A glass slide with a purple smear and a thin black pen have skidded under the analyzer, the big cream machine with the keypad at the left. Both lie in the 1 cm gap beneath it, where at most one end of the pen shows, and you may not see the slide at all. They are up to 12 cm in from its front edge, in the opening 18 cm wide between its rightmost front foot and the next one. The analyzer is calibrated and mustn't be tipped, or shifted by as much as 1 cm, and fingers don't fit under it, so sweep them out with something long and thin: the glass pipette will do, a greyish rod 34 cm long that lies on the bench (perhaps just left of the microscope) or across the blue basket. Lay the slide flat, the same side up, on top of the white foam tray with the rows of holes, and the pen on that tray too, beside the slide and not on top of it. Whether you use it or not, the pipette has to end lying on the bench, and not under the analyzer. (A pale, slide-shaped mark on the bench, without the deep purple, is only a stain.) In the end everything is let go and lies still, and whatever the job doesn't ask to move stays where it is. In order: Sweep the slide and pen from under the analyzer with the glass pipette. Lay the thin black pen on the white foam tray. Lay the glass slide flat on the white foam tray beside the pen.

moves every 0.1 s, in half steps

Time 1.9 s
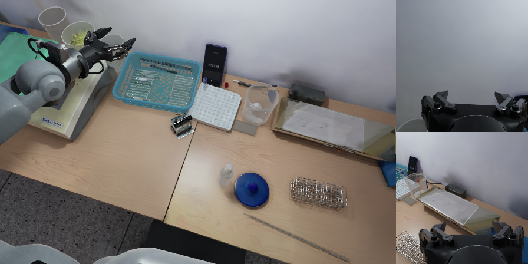C564 R646643295477558578595498530090e610619164 L443639403546524585588501452089e355611269

L516498488508504507500
L530496477515508513500
L554496459525516521495
L570494447535520529495
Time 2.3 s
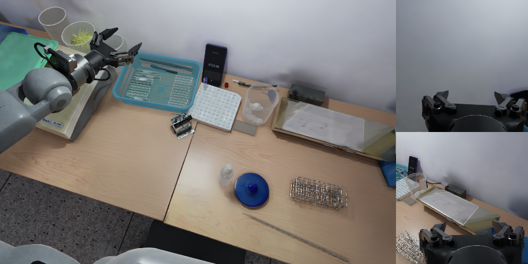C564 R646643295477558578595498530090e610619164 L448637399549518585584516448088e354612268

L581498433538524531493
L586498426540526532495
L583500422540528530493
L582502418540532530495
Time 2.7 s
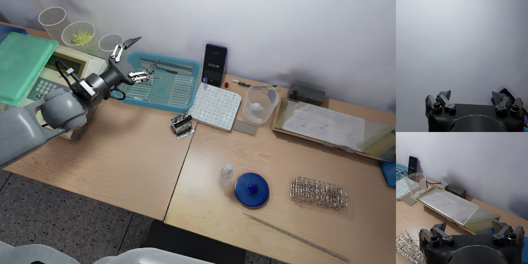C564 R646643295477558578595498530090e610619164 L467636383564505577562555445079e354612268

L578502419540532530493
L574504418537532529495
L573504416537534529494
L573508414539534528500
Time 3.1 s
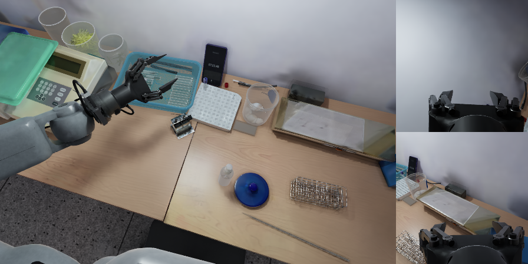C564 R646643295477558578595498530090e610619164 L483636366580500560534582454072e355610269

L569510415539536526493
L567512413537538527495
L563516416535536527493
L563518414535538527500
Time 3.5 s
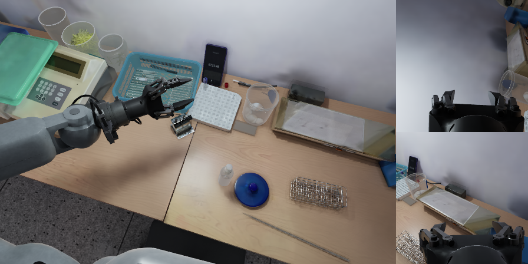C564 R646643295477558578595498530090e610619164 L495638350592503539509595471065e357606271

L560518413537540527493
L557518416536540525495
L555522418536540525494
L554524418536540525500
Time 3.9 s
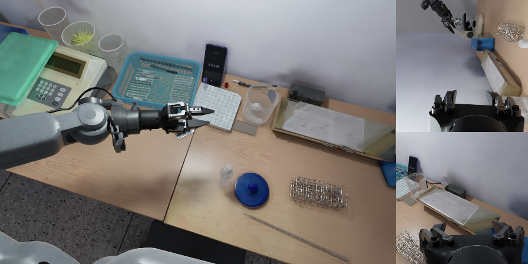C564 R646643295477558578595498530090e610619164 L509643330598517510483598503057e364597278

L552526421534540525493
L550530421534542525495
L547532424534542523493
L545536426534542523500
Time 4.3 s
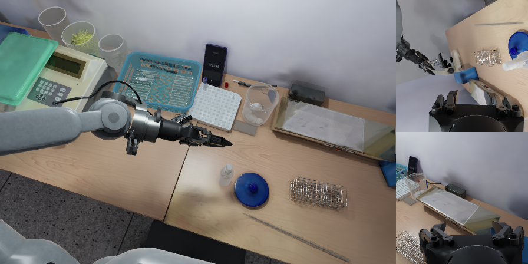C564 R646643295477558578595498530090e610619164 L519650313593535486471589535049e376588285

L544540429536542523494
L544540431536544523500
L541544434534544523494
L539548438535544521495
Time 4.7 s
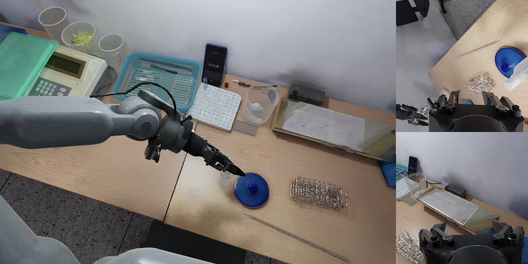C564 R646643295477558578595498530090e610619164 L528660298577556471474570566042e393578292

L536554443535544519493
L535556445535544519495
L532558452537542518493e611460510
L531560454537544518495e613464503
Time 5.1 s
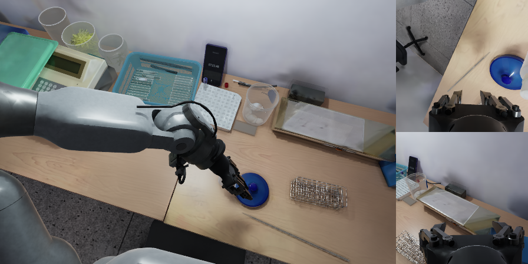C564 R646643295477558578595498530090e610619164 L534671288560572467488550586036e411572296

L528566461537544518494
L527570465536544515500
L524576472538544514493
L523578476538544512495
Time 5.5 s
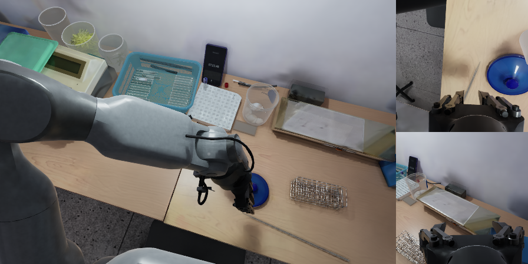C564 R646643295477558578595498530090e610619164 L539688280538589475518520596027e436569297

L521574483535540509494e576536526
L516572490530536508500e559550534
L514552489520526506500
L511536493513518503500
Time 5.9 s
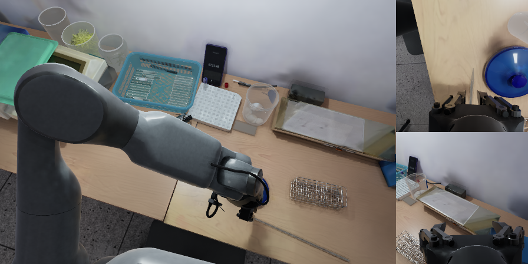C564 R646643295477558578595498530090e610619164 L541701278528595485540502592023e448575301

L506516501508508500500e505528521
L503504497e497516513
L502498498
hold
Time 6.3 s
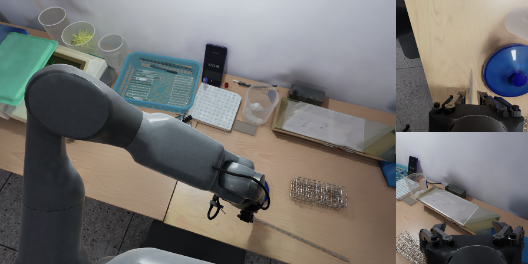C564 R646643295477558578595498530090e610619164 L542703278528595487542500591023e449579303

hold
L512512497500500500493
L521524491500502500493
L520526489498502500493
L516524490
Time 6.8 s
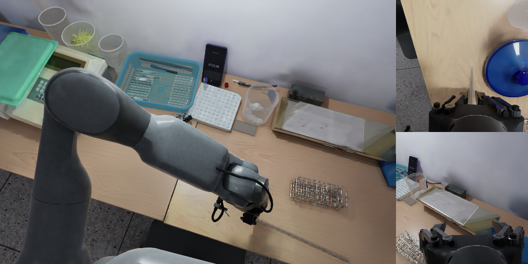C564 R646643295477558578595498530090e610619164 L544706277527595486542501591016e451585307

L512514497
L505504497
hold
hold
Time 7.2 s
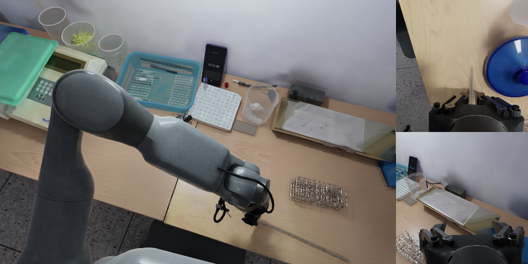C564 R646643295477558578595498530090e610619164 L546708276527595486542501591014e451588309

L500502500
L500504500
L500506500
L500506500
L500506502
L500506502
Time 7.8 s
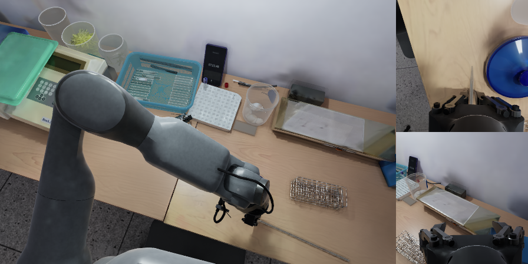C564 R646643295477558578595498530090e610619164 L546709276527595486542501591014e451589309

L500506502
L498506500
L500506500
L500508500
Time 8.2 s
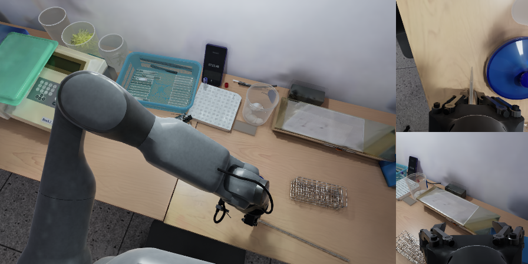C564 R646643295477558578595498530090e610619164 L546710276527595486542501591014e452590310

L500506500
L498506502
L500500500
hold
hold
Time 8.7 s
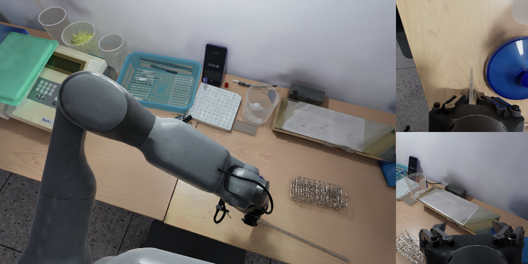C564 R646643295477558578595498530090e610619164 L546710276527595486542501591014e452591310

hold
hold
hold
L500502500
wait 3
L500508500500500500494
L500508500500500500494
L496506501500500500491
L497504503500500500493
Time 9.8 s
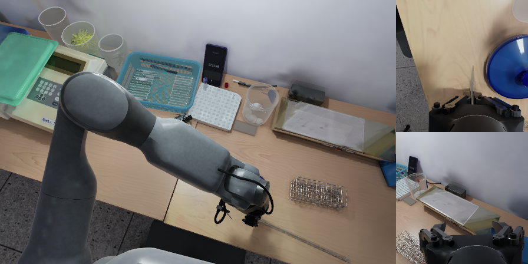C564 R646643295477558578595498530090e610619164 L547711276528595486542501591005e452592311

L497504503500500500495
L497504503500500502495
L495504503500500502495
L495504503
L496504501
L496504501
L495504503
L500500500
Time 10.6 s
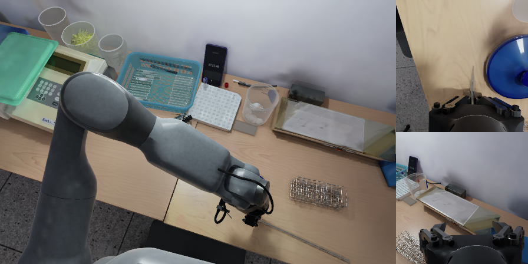C564 R646643295477558578595498530090e610619164 L547711276528595486542501591005e452592311

hold
hold
hold
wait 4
L497482503
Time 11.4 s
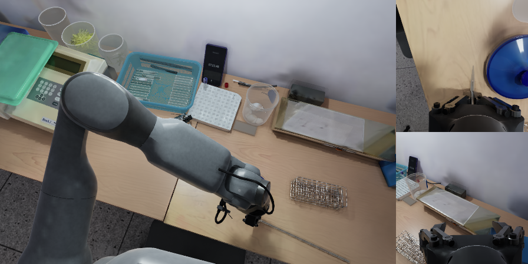C564 R646643295477558578595498530090e610619164 L546710276527595486542501591005e451591311

L491462504
L493452506
L493456504
L496474501e490466484
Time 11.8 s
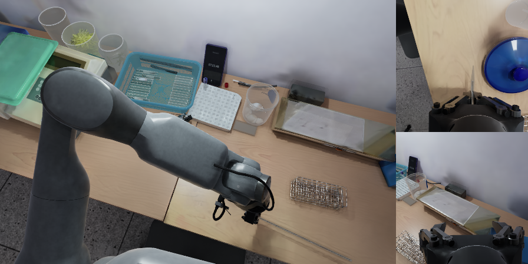C564 R646643295477558578595498530090e610619164 L545703277527595486542501591005e448587309

L500490500e499476486
hold
hold
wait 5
L481482508500494498495
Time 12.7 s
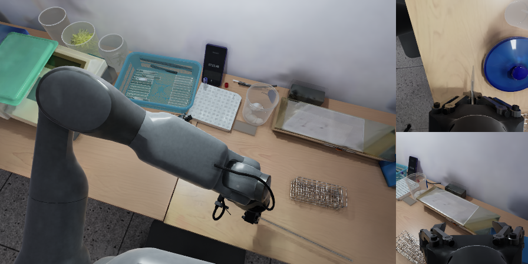C564 R646643295477558578595498530090e610619164 L544702277528595486542501591005e446583307

L461466517500488498495
L439444528500482500495
L423430530500478500495e410420446
L414422536502474500495e403406421
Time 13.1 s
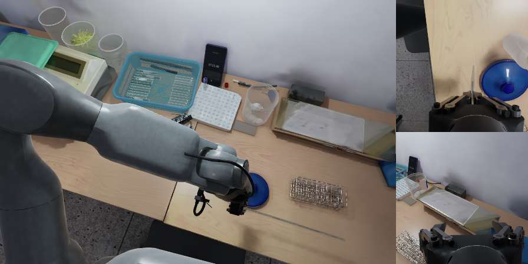C564 R646643295477558578595498530090e610619164 L531689282530595489528502596005e430574301

L404422540504472501495
L404420540502472502495
L406418537502472500495e393442395
L408418537502472500495e403444378
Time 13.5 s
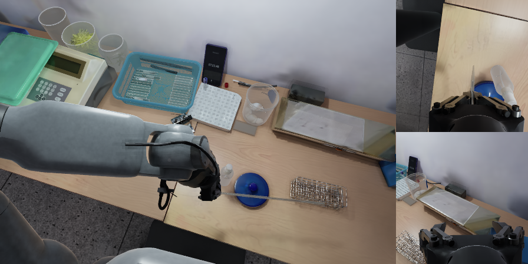C564 R646643295477558578595498530090e610619164 L512673290531595496507502600005e407562282

L405418542504472501495
L405432544502464500495
L405442542500456498495e440474368
L411472540500452500495e477464368
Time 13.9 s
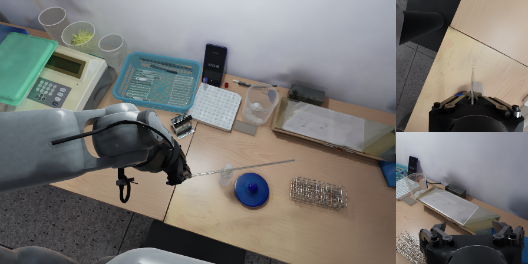C564 R646643295477558578595498530090e610619164 L493660298531595504480503598005e392557259

L419494543504446501495
L425516533502446502495
L432524527500448502495
L436530527498448502495e577456413
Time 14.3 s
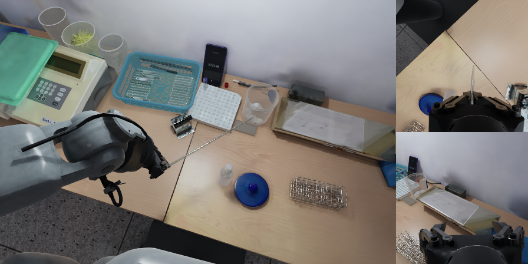C564 R646643295477558578595498530090e610619164 L480662304528595515447502585005e392552243

L436530527500448502495e591456420
L430530528501446504495
L432532525498446502495
L428534524500446502495
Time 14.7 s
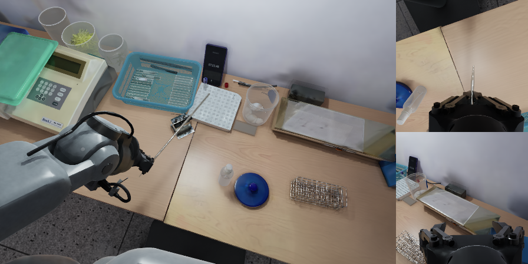C564 R646643295477558578595498530090e610619164 L466669311519595525416503554005e409545232

L421536522501446504495e504498507
L408540512498448502495e472506523
L407546506498450498495
L392550504498448500495
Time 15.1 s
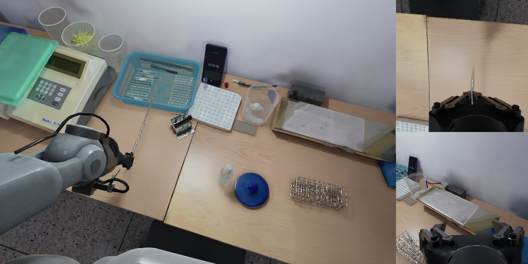C564 R646643295477558578595498530090e610619164 L447677315508595531402502518005e408546234

L384552501497446503495e464512531
L391560498497450503495e452518550
L407566496498456498495
L441576495498472498495
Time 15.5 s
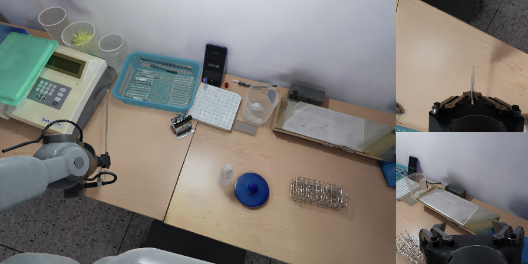C564 R646643295477558578595498530090e610619164 L426688316497595532401502484005e403548244

L474582494496486501495
L494584491496496501495
L500580492
L502568491
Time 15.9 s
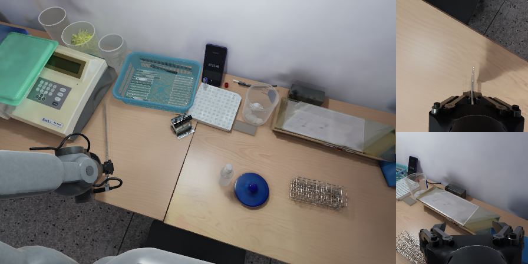C564 R646643295477558578595498530090e610619164 L424704316495595531402501480005e402553264

L501554494
L500528498
L502510500
L502502500
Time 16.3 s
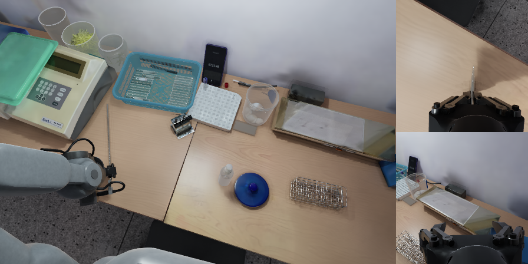C564 R646643295477558578595498530090e610619164 L424709315495595530402501480005e402557272

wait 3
L500504500
L500500500
hold
L500498500
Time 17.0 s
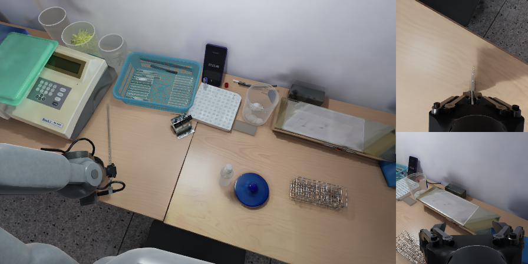C564 R646643295477558578595498530090e610619164 L424709316495595530402501480005e402557272

hold
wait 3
L498498500
L498496500496500501495
L492496520496492501495
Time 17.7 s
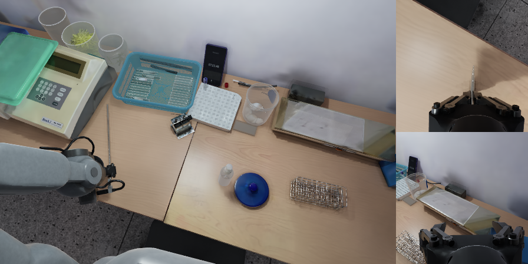C564 R646643295477558578595498530090e610619164 L424709315495596529402501480005e402556271

L487498542500486500495
L484498557500484500495
L481500560500482500495
L482498566502480500495
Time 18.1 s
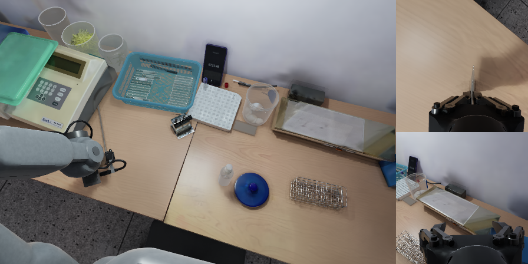C564 R646643295477558578595498530090e610619164 L420709326491596527406501467005e402558275

L481500562500480500495
L484498565500480500495
L486498565502478500495
L488498566502476500495
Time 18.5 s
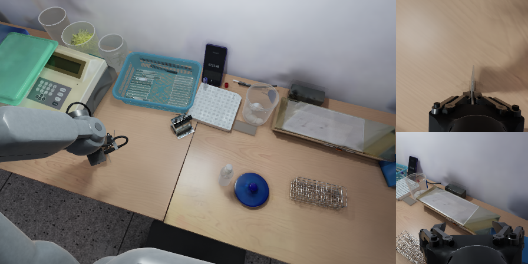C564 R646643295477558578595498530090e610619164 L417709337488596525411501454005e402561279

L488500566500476500495
L491500568500474500495
L492498565500472500495
L499498560502470500495
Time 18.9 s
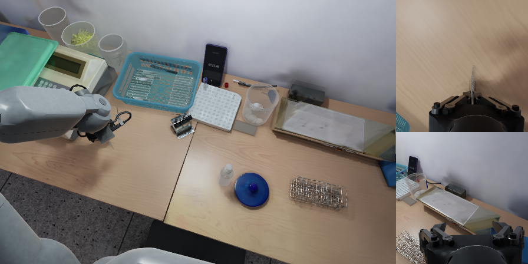C564 R646643295477558578595498530090e610619164 L415709350483596520425500434005e405566287

L504498554502468500495
L506498544500468500495
L507498539502468500495
L504498528502468500495
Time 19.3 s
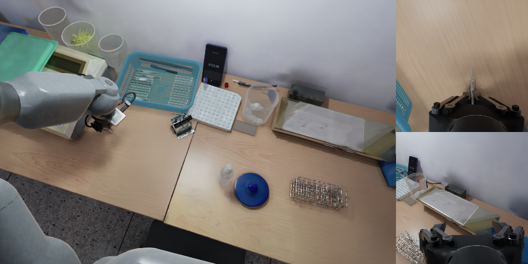C564 R646643295477558578595498530090e610619164 L415709357479596516443501418005e408570293

L501498514500468500495
L498498498500468500495
L495500487502468500495
L492500481500468498495
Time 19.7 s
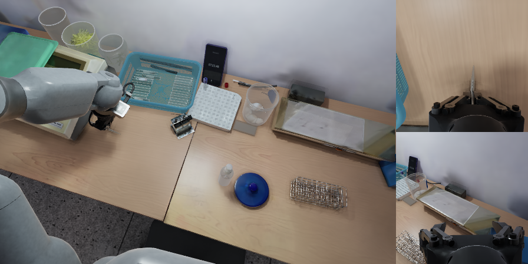C564 R646643295477558578595498530090e610619164 L414708356476597510465501406005e409571295

L487502480498468498495
L486500491500468500495
L485500497500470500495
L488500509502468498495
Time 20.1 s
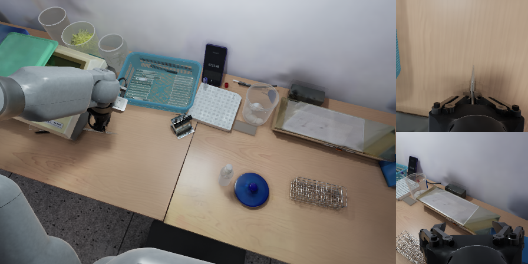C564 R646643295477558578595498530090e610619164 L412709354475597504488501401005e408573296

L489502517502466498495
L494500526500468500495e527512521
L497500531500470500495e540510524
L498498537502468500495
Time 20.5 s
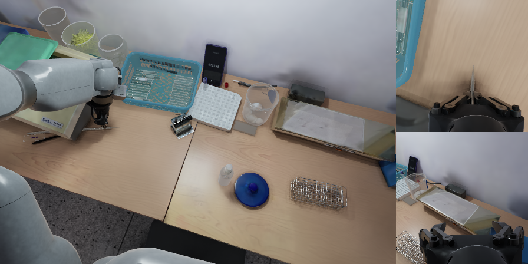C564 R646643295477558578595498530090e610619164 L411709358476597498509501400005e411575299

L499500539502466500495
L504500534500472500495e540516524
L506500527500478500495e549510520
L500498516500490502495
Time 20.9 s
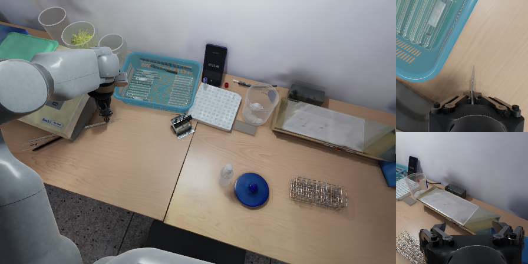C564 R646643295477558578595498530090e610619164 L412709364478597494530501405005e418579304

L493500506
hold
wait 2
L510500492500512502495
L521500485500522502495
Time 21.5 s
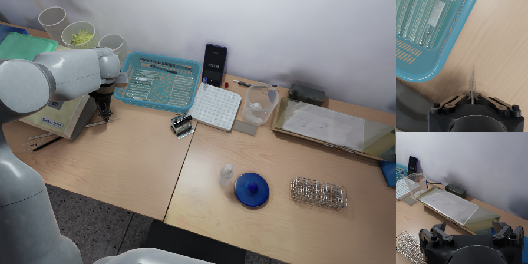C564 R646643295477558578595498530090e610619164 L412709364476597495528502404005e419579304

L548500469498534500495
L563500459498542500495
L582500453498534500495e536468480
L586500454498522500495
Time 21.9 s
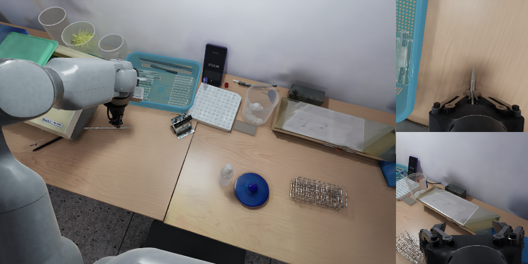C564 R646643295477558578595498530090e610619164 L423709358475597500503501400005e424573300

L591498457500518498495
L589498460500518498495
L591498457500518500495
L592500455500516500495
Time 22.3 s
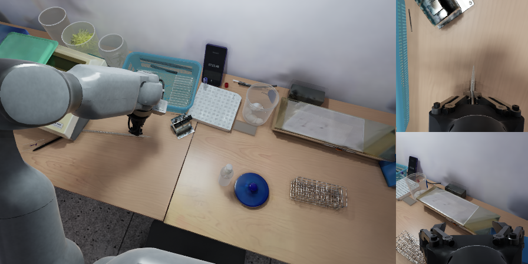C564 R646643295477558578595498530090e610619164 L442708350476597504491501400005e432570298

L594500452500514500495e530496495
L593498450500512500495e530500497
L595500448498510500495
L592500451498510500495
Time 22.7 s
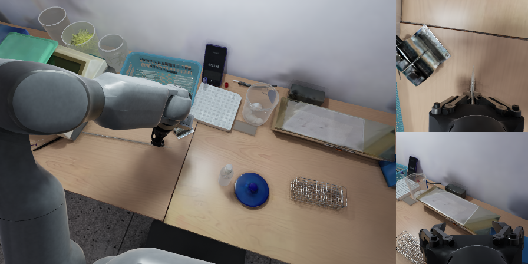C564 R646643295477558578595498530090e610619164 L463708339476597505482501402005e440569297

L570500464500508500495
L551500472
L525500484500502500519
L509500496500502500519
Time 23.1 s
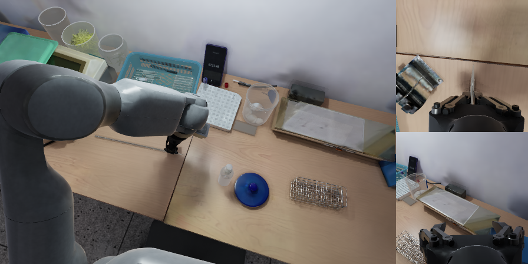C564 R646643295477558578595498530090e610619164 L472708334476597506479501402013e445569296

L500500500500500500515
L500500500500500500505
hold
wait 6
L496482501
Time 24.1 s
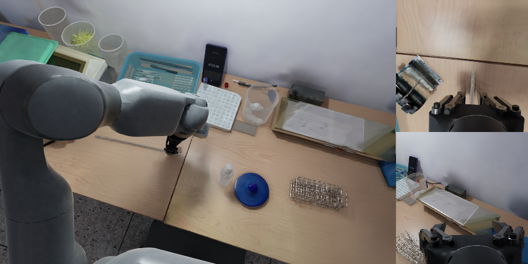C564 R646643295477558578595498530090e610619164 L472707334476597506479501402023e444568295

L494464499
L475442497501498496500
L457430493501494494500
L419448487501486487500
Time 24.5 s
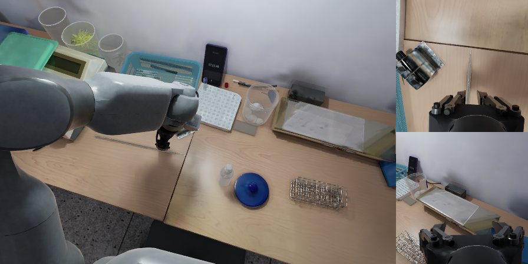C564 R646643295477558578595498530090e610619164 L465696334480598506482502402023e435562288

L393474481501482479500
L377490472499478478500
L381492471499478478500e393478432
L381492473499478478500e407482422
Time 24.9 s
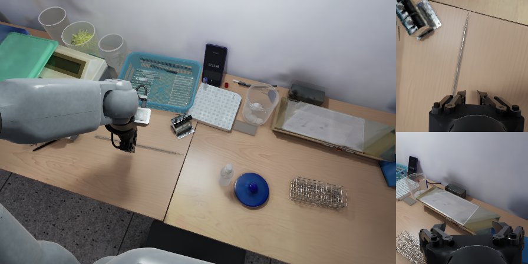C564 R646643295477558578595498530090e610619164 L445693330494600504495504400023e412557279

L378488476501476479500
L380490476501476479500
L384490475499476478500
L384490477499476476500
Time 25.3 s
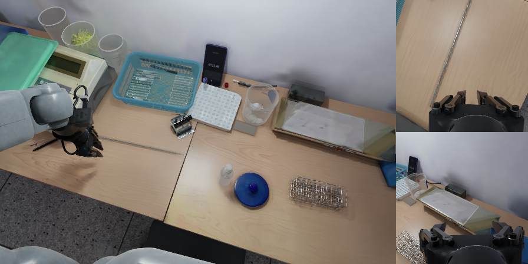C564 R646643295477558578595498530090e610619164 L418691325511599505514503401023e389559260

L382490483501476477500
L380496494503476479500
L378500505505476478500
L379510519505476478500
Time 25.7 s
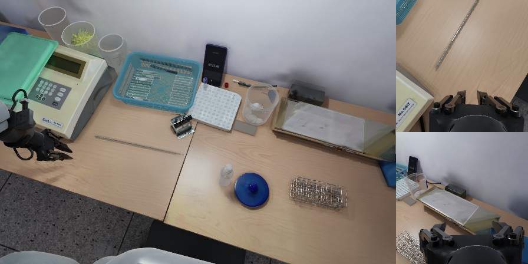C564 R646643295477558578595498530090e610619164 L394691324526596510529502404023e375565248

L380518533506476480500
L383526545507478484500
L387528554507478486500
L399528551507480486500
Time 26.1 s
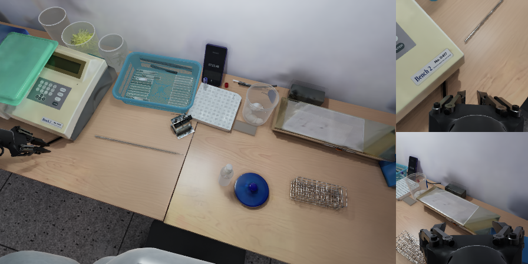C564 R646643295477558578595498530090e610619164 L374696331535592517541501409023e366575249

L408526547506482488500
L430518536504486491500
L449512528505490493500
L474506514
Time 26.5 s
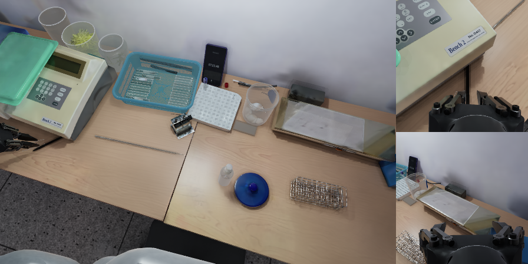C564 R646643295477558578595498530090e610619164 L360700339540588524550501414023e359586252

L491502504
hold
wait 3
L510512506
L517526513
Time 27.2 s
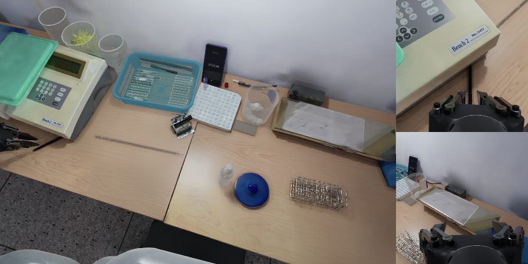C564 R646643295477558578595498530090e610619164 L360701340540588525551501414023e358587253

L522536516
L522538516
L517530511
L511522504
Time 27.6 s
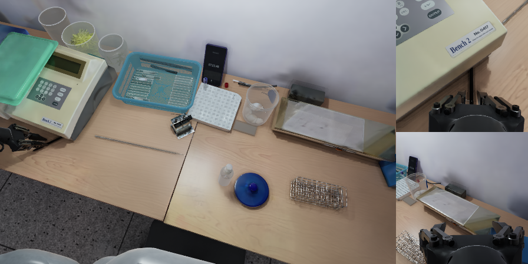C564 R646643295477558578595498530090e610619164 L363708343541588525551501414023e357591255

L504512501
L502504500
hold
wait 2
L500504502
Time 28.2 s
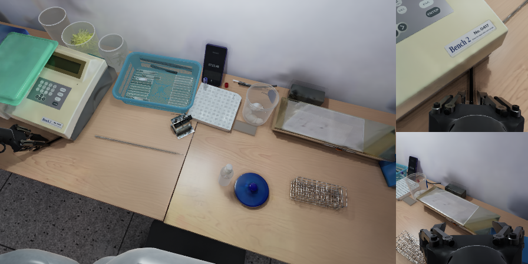C564 R646643295477558578595498530090e610619164 L364709343541588525551501414023e357592256

L500504500
hold
hold
L500514500
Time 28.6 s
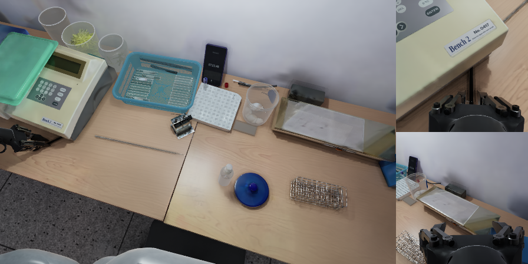C564 R646643295477558578595498530090e610619164 L364709343540588525551501414023e357592256

L500516500
L500514498
L499510494
L500506492498500500494
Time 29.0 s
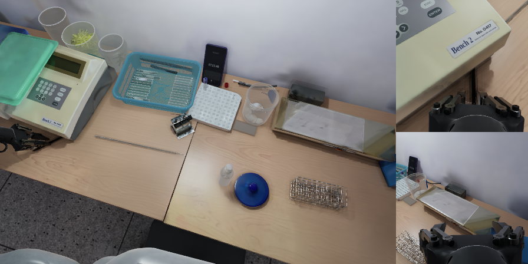C564 R646643295477558578595498530090e610619164 L364710344541588526551502414023e356593256

L500504492498500500494
L498504492498498500488
L497504495498498500489
L499504494498500500491
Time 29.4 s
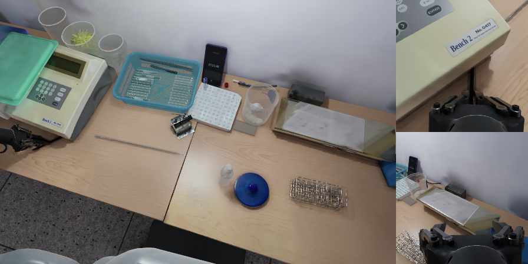C564 R646643295477558578595498530090e610619164 L364710343540588525551501414010e357593256

L501502496498500500494
L502502498498500500495
L502502498498500500495
L500500498500500500495
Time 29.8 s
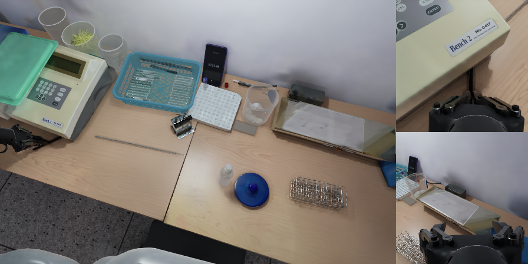C564 R646643295477558578595498530090e610619164 L364710343540588525551501414006e357592256

L500500498500500500504
hold
L500502500
hold
hold
L500500500
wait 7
L489498486
L477494472
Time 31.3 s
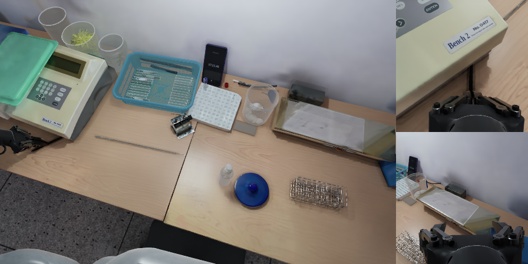C564 R646643295477558578595498530090e610619164 L362710341540588525551501414006e357592255

L467494462
L463494461
L468480466
L471466472
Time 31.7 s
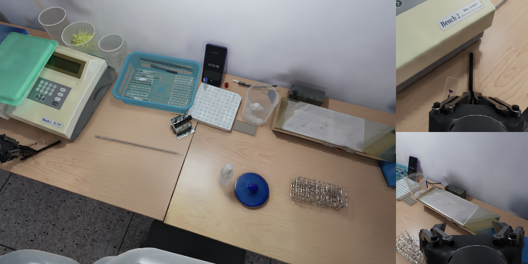C564 R646643295477558578595498530090e610619164 L356708333540588524551500414006e358588252

L482456485
L494456493
L500472502
L501488504
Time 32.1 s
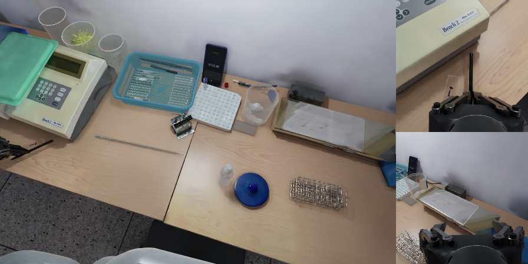C564 R646643295477558578595498530090e610619164 L354702331540589524551501414006e360583250

L503496503
L501496504
L501496504
L501496504
L501496504
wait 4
L515486493
L529472485500504500500
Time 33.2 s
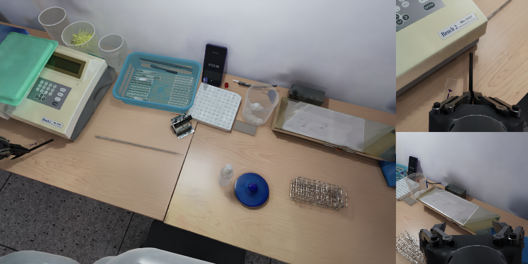C564 R646643295477558578595498530090e610619164 L356699331540588525551501414006e361581248

L552452474500508500500
L570440466500510500500
L592434469500508500500
L605436473498506498500
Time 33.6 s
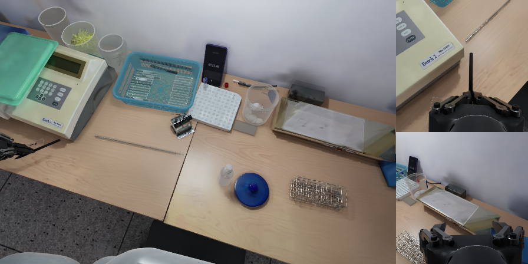C564 R646643295477558578595498530090e610619164 L371686326541588523547501411006e369570242

L618452496
L622470516
L625488529500498500500
L623496538500496502500
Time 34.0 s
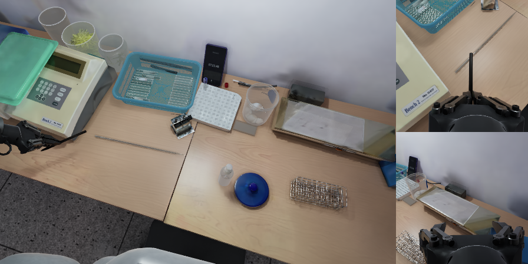C564 R646643295477558578595498530090e610619164 L395680331541588524548502412006e376564242

L624500540500496500500
L622500542500496500500
L620502543498496502500
L620502543498496502500
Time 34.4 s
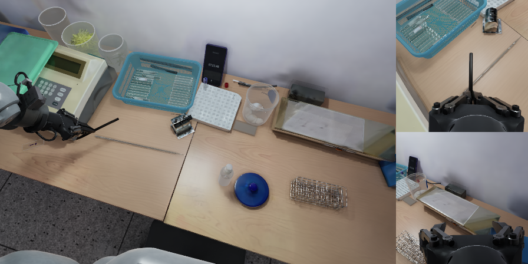C564 R646643295477558578595498530090e610619164 L420679341539588526553502415006e380562251

L620500543500496500500
L620500543500496500500
L618502543500496502500
L617502546500496502500
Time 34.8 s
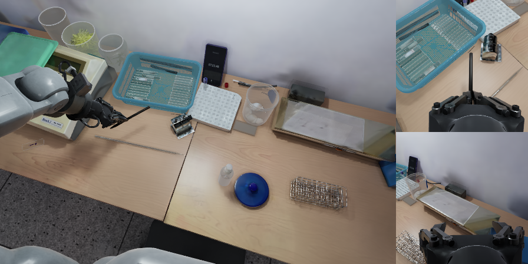C564 R646643295477558578595498530090e610619164 L444679351538588529557502418006e388561265

L617500546500496502500
L615500548500496502500
L615500548500494502500e596490565
L616500550500494502500e605492558
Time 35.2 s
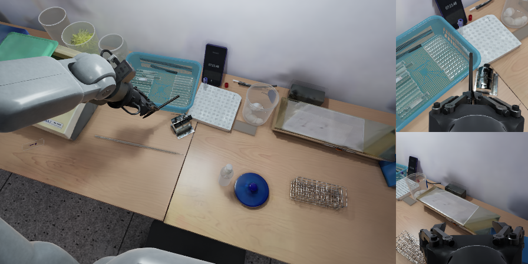C564 R646643295477558578595498530090e610619164 L469678360536588530561502420006e405560278

L616498550501496504500
L614498552502494502500
L617498554502494502500
L616500552500494502500
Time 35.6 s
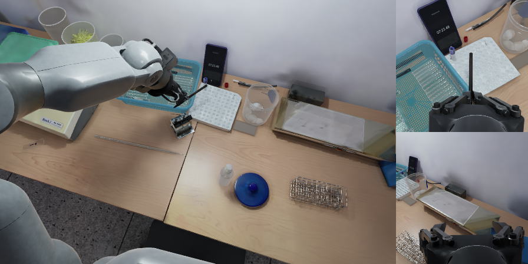C564 R646643295477558578595498530090e610619164 L493678370534588532564503423006e424562289

L605514548502494500500
L590532545e551552556
L554558531e523558558
L531572520500498500500
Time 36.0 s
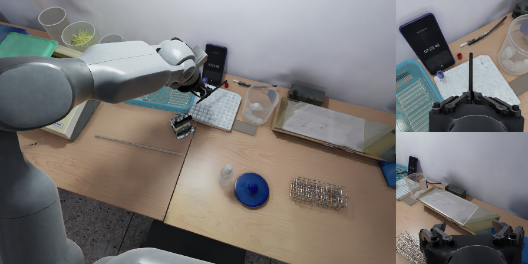C564 R646643295477558578595498530090e610619164 L508686378533588534566504425006e434571299

L513578511
L510578506e499554543
L503564505e486552538
L504552501
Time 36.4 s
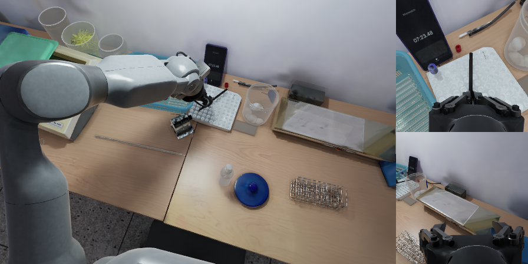C564 R646643295477558578595498530090e610619164 L510700379533588534567504425006e435580306

L504532501
L498526500
L498512502500500502515e488516511
L496506501500500502515e486514509
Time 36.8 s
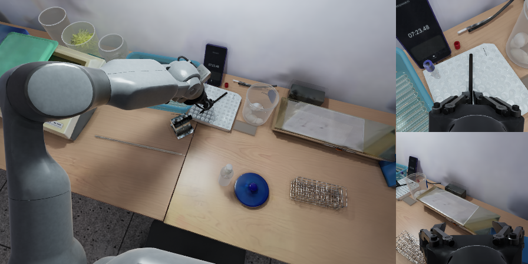C564 R646643295477558578595498530090e610619164 L511703380533588534567504425013e434584309

L500502500500500500511
L498504498
L498504498
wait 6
L498478498
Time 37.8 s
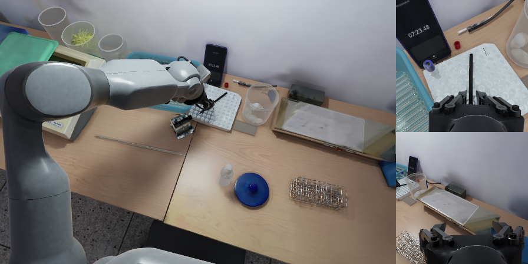C564 R646643295477558578595498530090e610619164 L510703379532588534566505425020e433583308

L495458497
L495420495
L492400492
L470394484
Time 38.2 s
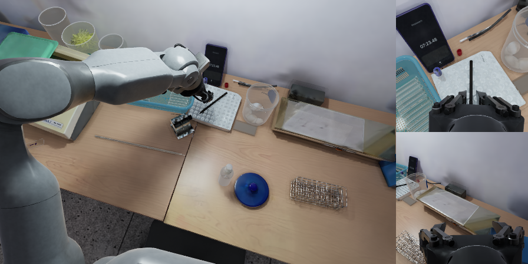C564 R646643295477558578595498530090e610619164 L508688378532588534566505425020e428576303

L445404473500504498500
L411450460500506498500
L391490453500506498500
L381514443496506501500e428468442
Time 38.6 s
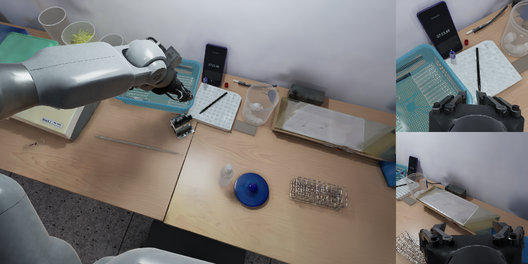C564 R646643295477558578595498530090e610619164 L489679370534588533563504422020e411568292

L385512444498506500500e441466435
L380510449500506500506
L382512447498506498506
L385512446498506498506e432490435
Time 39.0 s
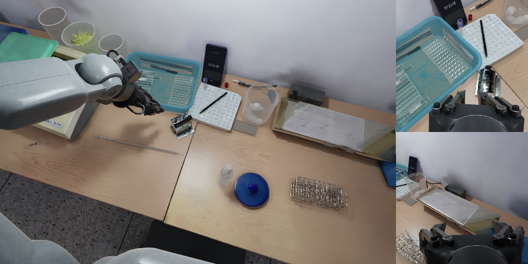C564 R646643295477558578595498530090e610619164 L465681360536588530559504419025e395565280

L386510448498506498500e444488431
L382510448498506498500
L382510450498504498500
L384510450498504498500
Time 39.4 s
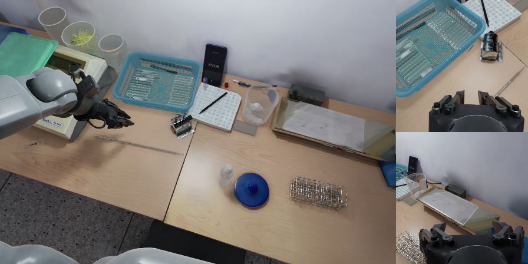C564 R646643295477558578595498530090e610619164 L441683349538589527554503416027e383565265

L386508450500506498500
L385508452500506498505
L385508452500504498505
L383508454500504498505
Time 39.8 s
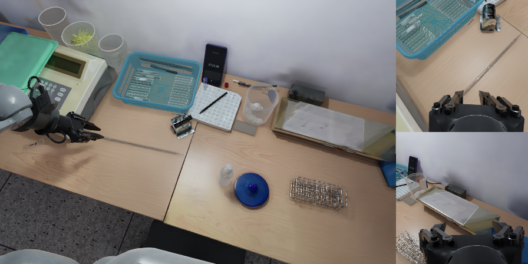C564 R646643295477558578595498530090e610619164 L420685340539588525550502413031e374567253

L381508455500504498500
L379508455500504498500
L379510455498504498500
L377512462498504500500
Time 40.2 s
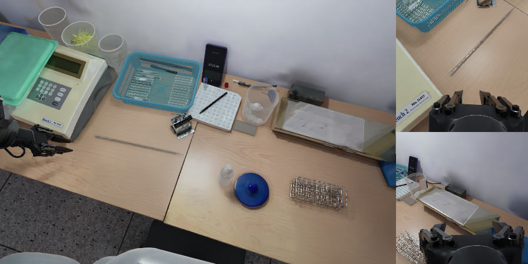C564 R646643295477558578595498530090e610619164 L393688329542588521544501410033e370569244

L375512471500504500500
L374520493500504500500
L370526513500506500500
L372532535500506502500
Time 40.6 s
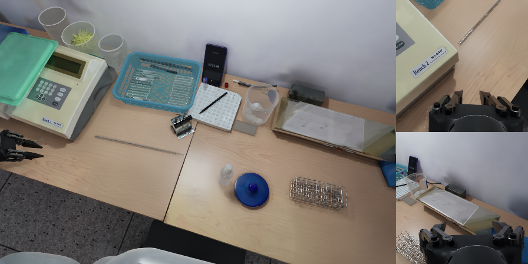C564 R646643295477558578595498530090e610619164 L369693328544588518539500408033e364577246

L376534550502504502500
L391530553502506502500
L396526550502504502500
L421516540502502502500
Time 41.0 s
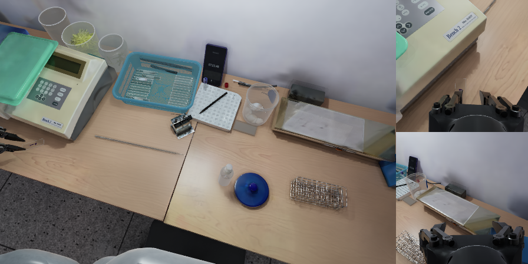C564 R646643295477558578595498530090e610619164 L349699337544588516534500406033e357592255

L439512530502502502500
L469504517
L487502507
hold
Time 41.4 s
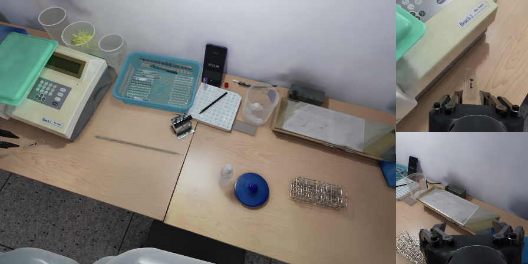C564 R646643295477558578595498530090e610619164 L343700340544588517534501406033e355598258

hold
hold
L508512500
L517526504
L526538505
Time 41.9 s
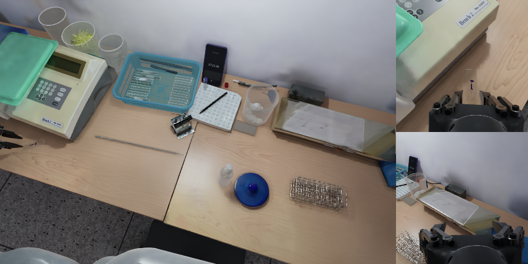C564 R646643295477558578595498530090e610619164 L345703340544588517534502406033e355599259

L526540505498498498500
L519532504
L511522504
L504510501
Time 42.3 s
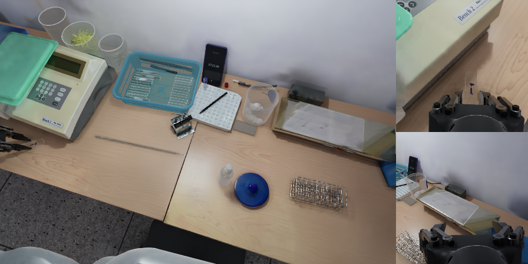C564 R646643295477558578595498530090e610619164 L348709341544588516534500406033e354601260

L502504500
hold
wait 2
L502504500
L502504500
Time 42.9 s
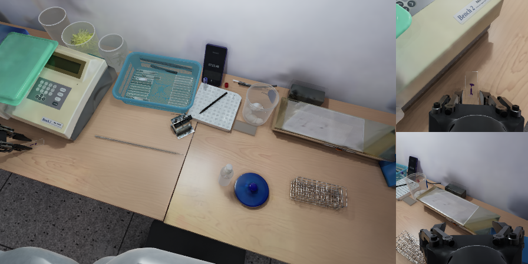C564 R646643295477558578595498530090e610619164 L348709341544588517534501406033e354601260

hold
hold
L500510500
L500510500
L499510496
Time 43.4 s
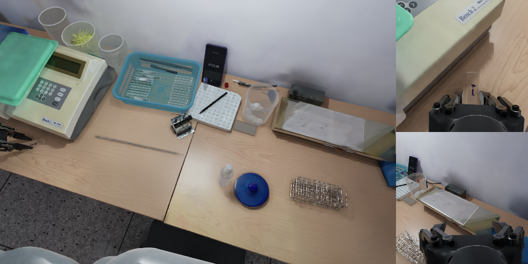C564 R646643295477558578595498530090e610619164 L348710342544588517534501406033e354602261

L499508494
L499506494498500500494
L499504494498500500494
L501504494498500500488
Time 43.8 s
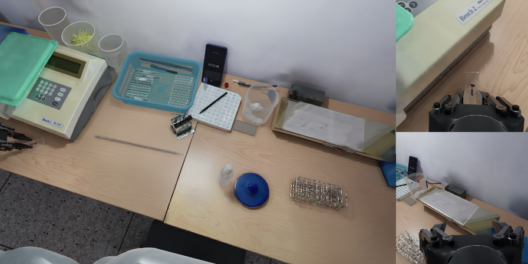C564 R646643295477558578595498530090e610619164 L348710342544588517534501406027e354602261

L500504492498500500488
L501504494498500500488
L499504494500500500488
L499504494500500500494
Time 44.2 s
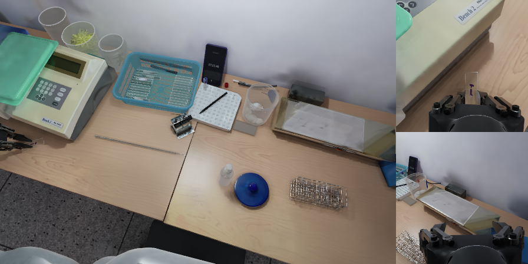C564 R646643295477558578595498530090e610619164 L348710342544588518534502406024e354601260

L499504494498500500494
L499504496498500500494
L499502496498500500504
L499502496
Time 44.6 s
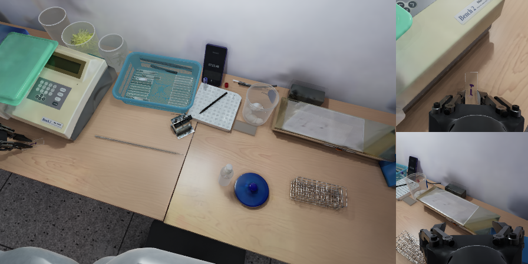C564 R646643295477558578595498530090e610619164 L348710342544588517535501406024e354601260

L499502496
L500500500
hold
hold
hold
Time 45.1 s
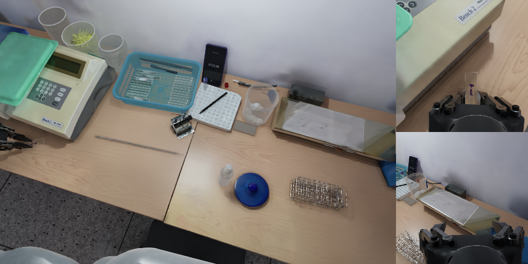C564 R646643295477558578595498530090e610619164 L348710342544588517534501406024e354601261

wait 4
L499482496
L497462495
L498452500
L500454502
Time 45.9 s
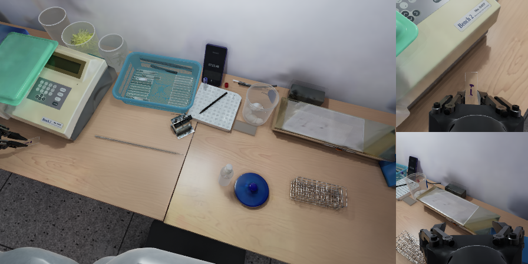C564 R646643295477558578595498530090e610619164 L348703340544588516535500406024e355598259

L502474502
L501488504
L502496502
L502496502
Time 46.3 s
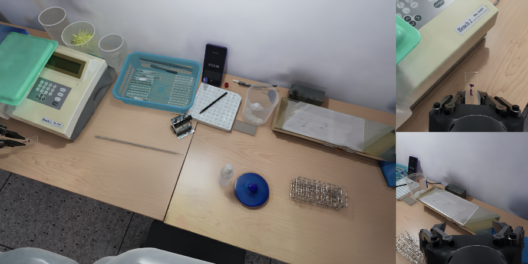C564 R646643295477558578595498530090e610619164 L347702340544589516534500406024e356596259

L503496503
L503496505
L501496504
hold
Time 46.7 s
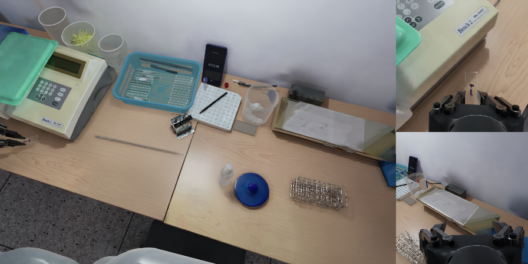C564 R646643295477558578595498530090e610619164 L348701341544588517534501406024e356595258

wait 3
L518492490502498500500
L534484478
L561474460500496500500
L578470448498494498500
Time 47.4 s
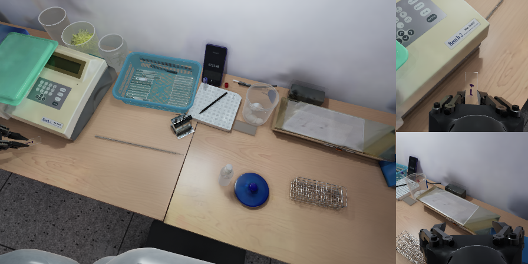C564 R646643295477558578595498530090e610619164 L356696336543588520538503407024e360586253

L597464437498494498500
L606464435498492498500
L618468449498494498500
L625474464498494498500
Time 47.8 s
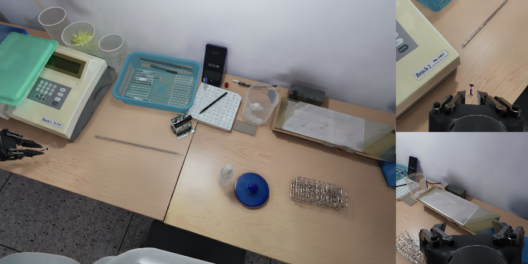C564 R646643295477558578595498530090e610619164 L376689327541588523544503410024e369570243

L629480492498494498500
L628486514498496498500
L627494527498498498500
L624496532500496498500
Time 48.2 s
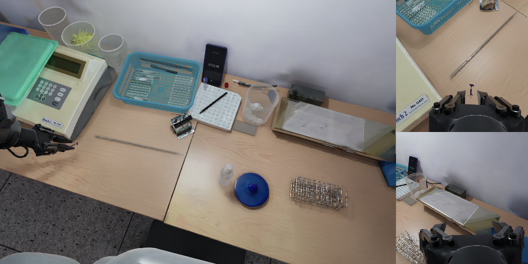C564 R646643295477558578595498530090e610619164 L401686331541588524549502413024e375565244

L622494532500496500500
L622494532498498500500
L622494534498498500500
L620494535500496500500
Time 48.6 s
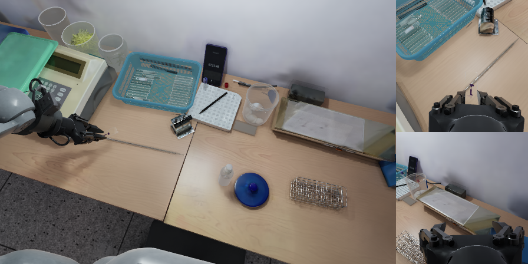C564 R646643295477558578595498530090e610619164 L426684339539588526553502415024e379564254

L620494535500496500500
L620496535498496500500
L620496535500496500500
L619494539500496500500
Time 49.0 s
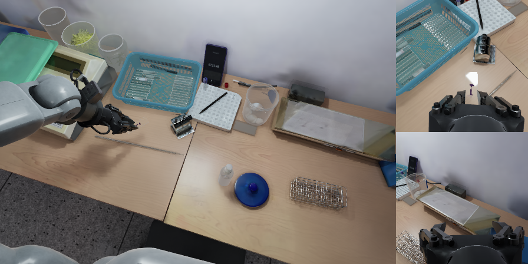C564 R646643295477558578595498530090e610619164 L451683347538588528557501418024e388562267

L619494537
L618492541500496500500
L618492541500494500500
L617492539500496502500e605488550
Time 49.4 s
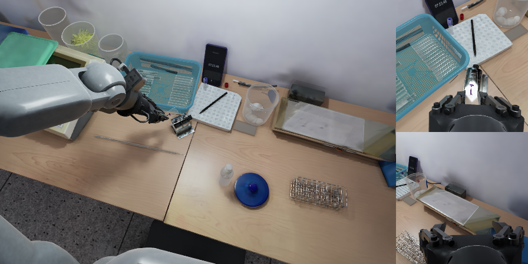C564 R646643295477558578595498530090e610619164 L472681354537588529561501420024e401561278

L618492541502496500500e609492545
L616492544502496500500
L616492544500494500500
L619490545500494500500
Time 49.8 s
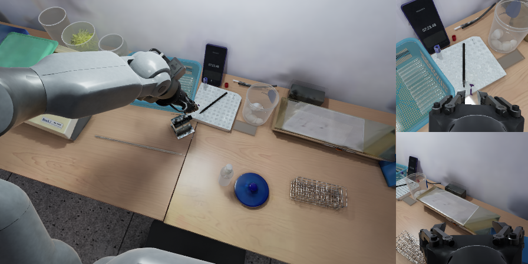C564 R646643295477558578595498530090e610619164 L499680363535588531565501424024e424562289

L610506543502496500500e565538551
L599522541502496500500e550552559
L565550526
L537566518
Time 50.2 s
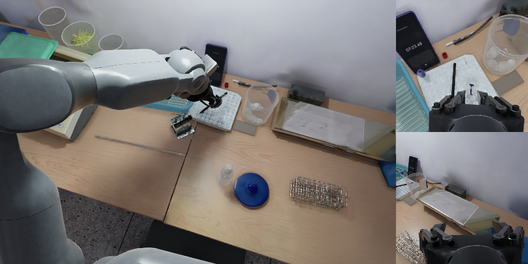C564 R646643295477558578595498530090e610619164 L516686370535588532566501425024e435570298

L515576511e501556549
L510574510e490560549
L509558504
L507544503
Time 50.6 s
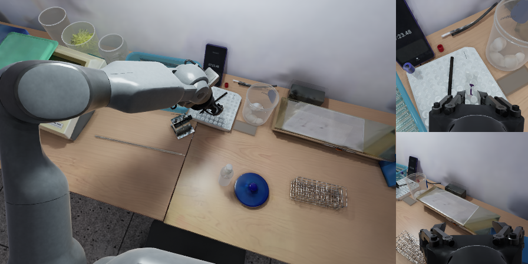C564 R646643295477558578595498530090e610619164 L517700371535588532566501425024e435580306

L503528503
L500522502e482528518
L499510504500500500516e479522515
L502504500500498498516
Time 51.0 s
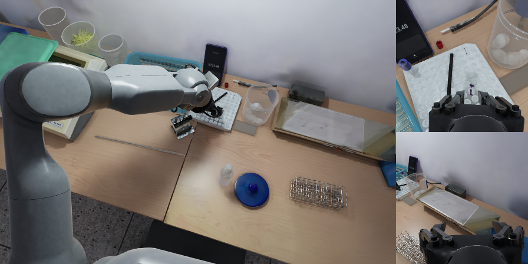C564 R646643295477558578595498530090e610619164 L517704372535588532566501425027e434584309

L502498500500500500512
hold
hold
hold
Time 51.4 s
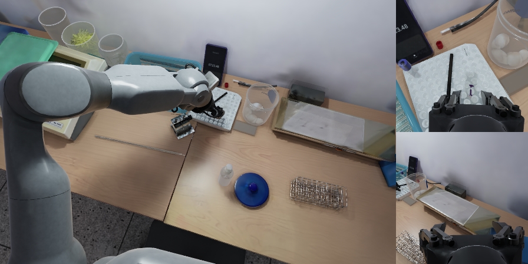C564 R646643295477558578595498530090e610619164 L518703372535588532566501425039e434584309

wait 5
L498480498
L495462497
L492430493
L487412489
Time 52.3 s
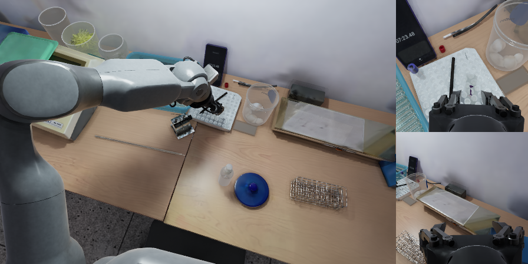C564 R646643295477558578595498530090e610619164 L516693371534588532566501425039e430579305

L462404478502500500521e443448455
L439410464502500500521
L427432459500500500534
L429450458500500500524
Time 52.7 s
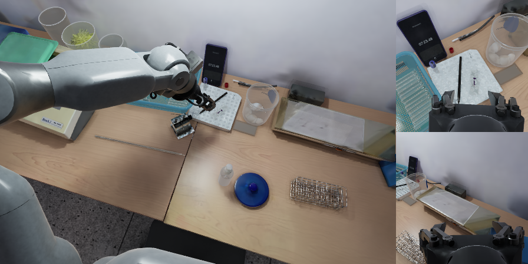C564 R646643295477558578595498530090e610619164 L504676365535588533567502425071e417569295

L444470468498500500523e475454444
L462478476498500500512e501454449
L477490491500500502506
L491500496
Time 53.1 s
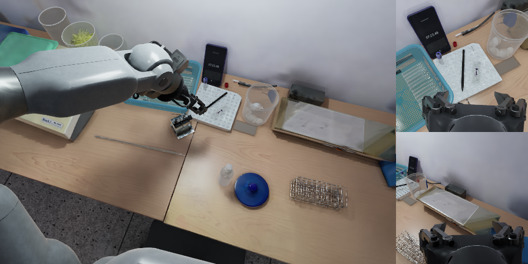C564 R646643295477558578595498530090e610619164 L497672361535588532566501425088e414563287

L498504498
hold
hold
hold
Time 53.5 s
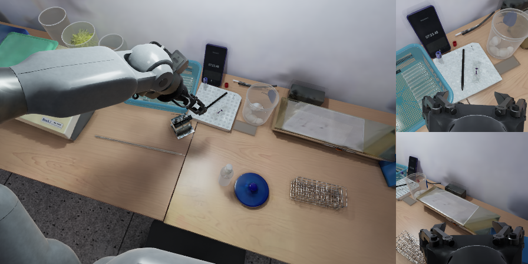C564 R646643295477558578595498530090e610619164 L497672361535588532566501425088e414563287

hold
hold
hold
hold
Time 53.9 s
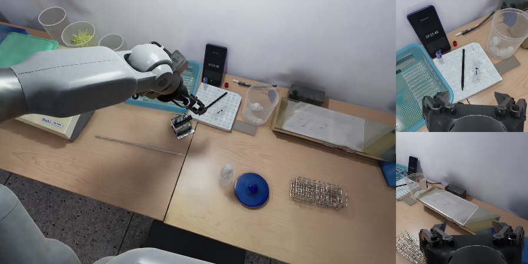C564 R646643295477558578595498530090e610619164 L497672361535588532566501425088e414563287

hold
hold
hold
hold
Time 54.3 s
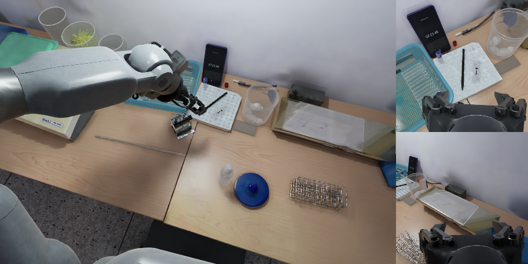C564 R646643295477558578595498530090e610619164 L497672361535588532566501425088e414563287

done
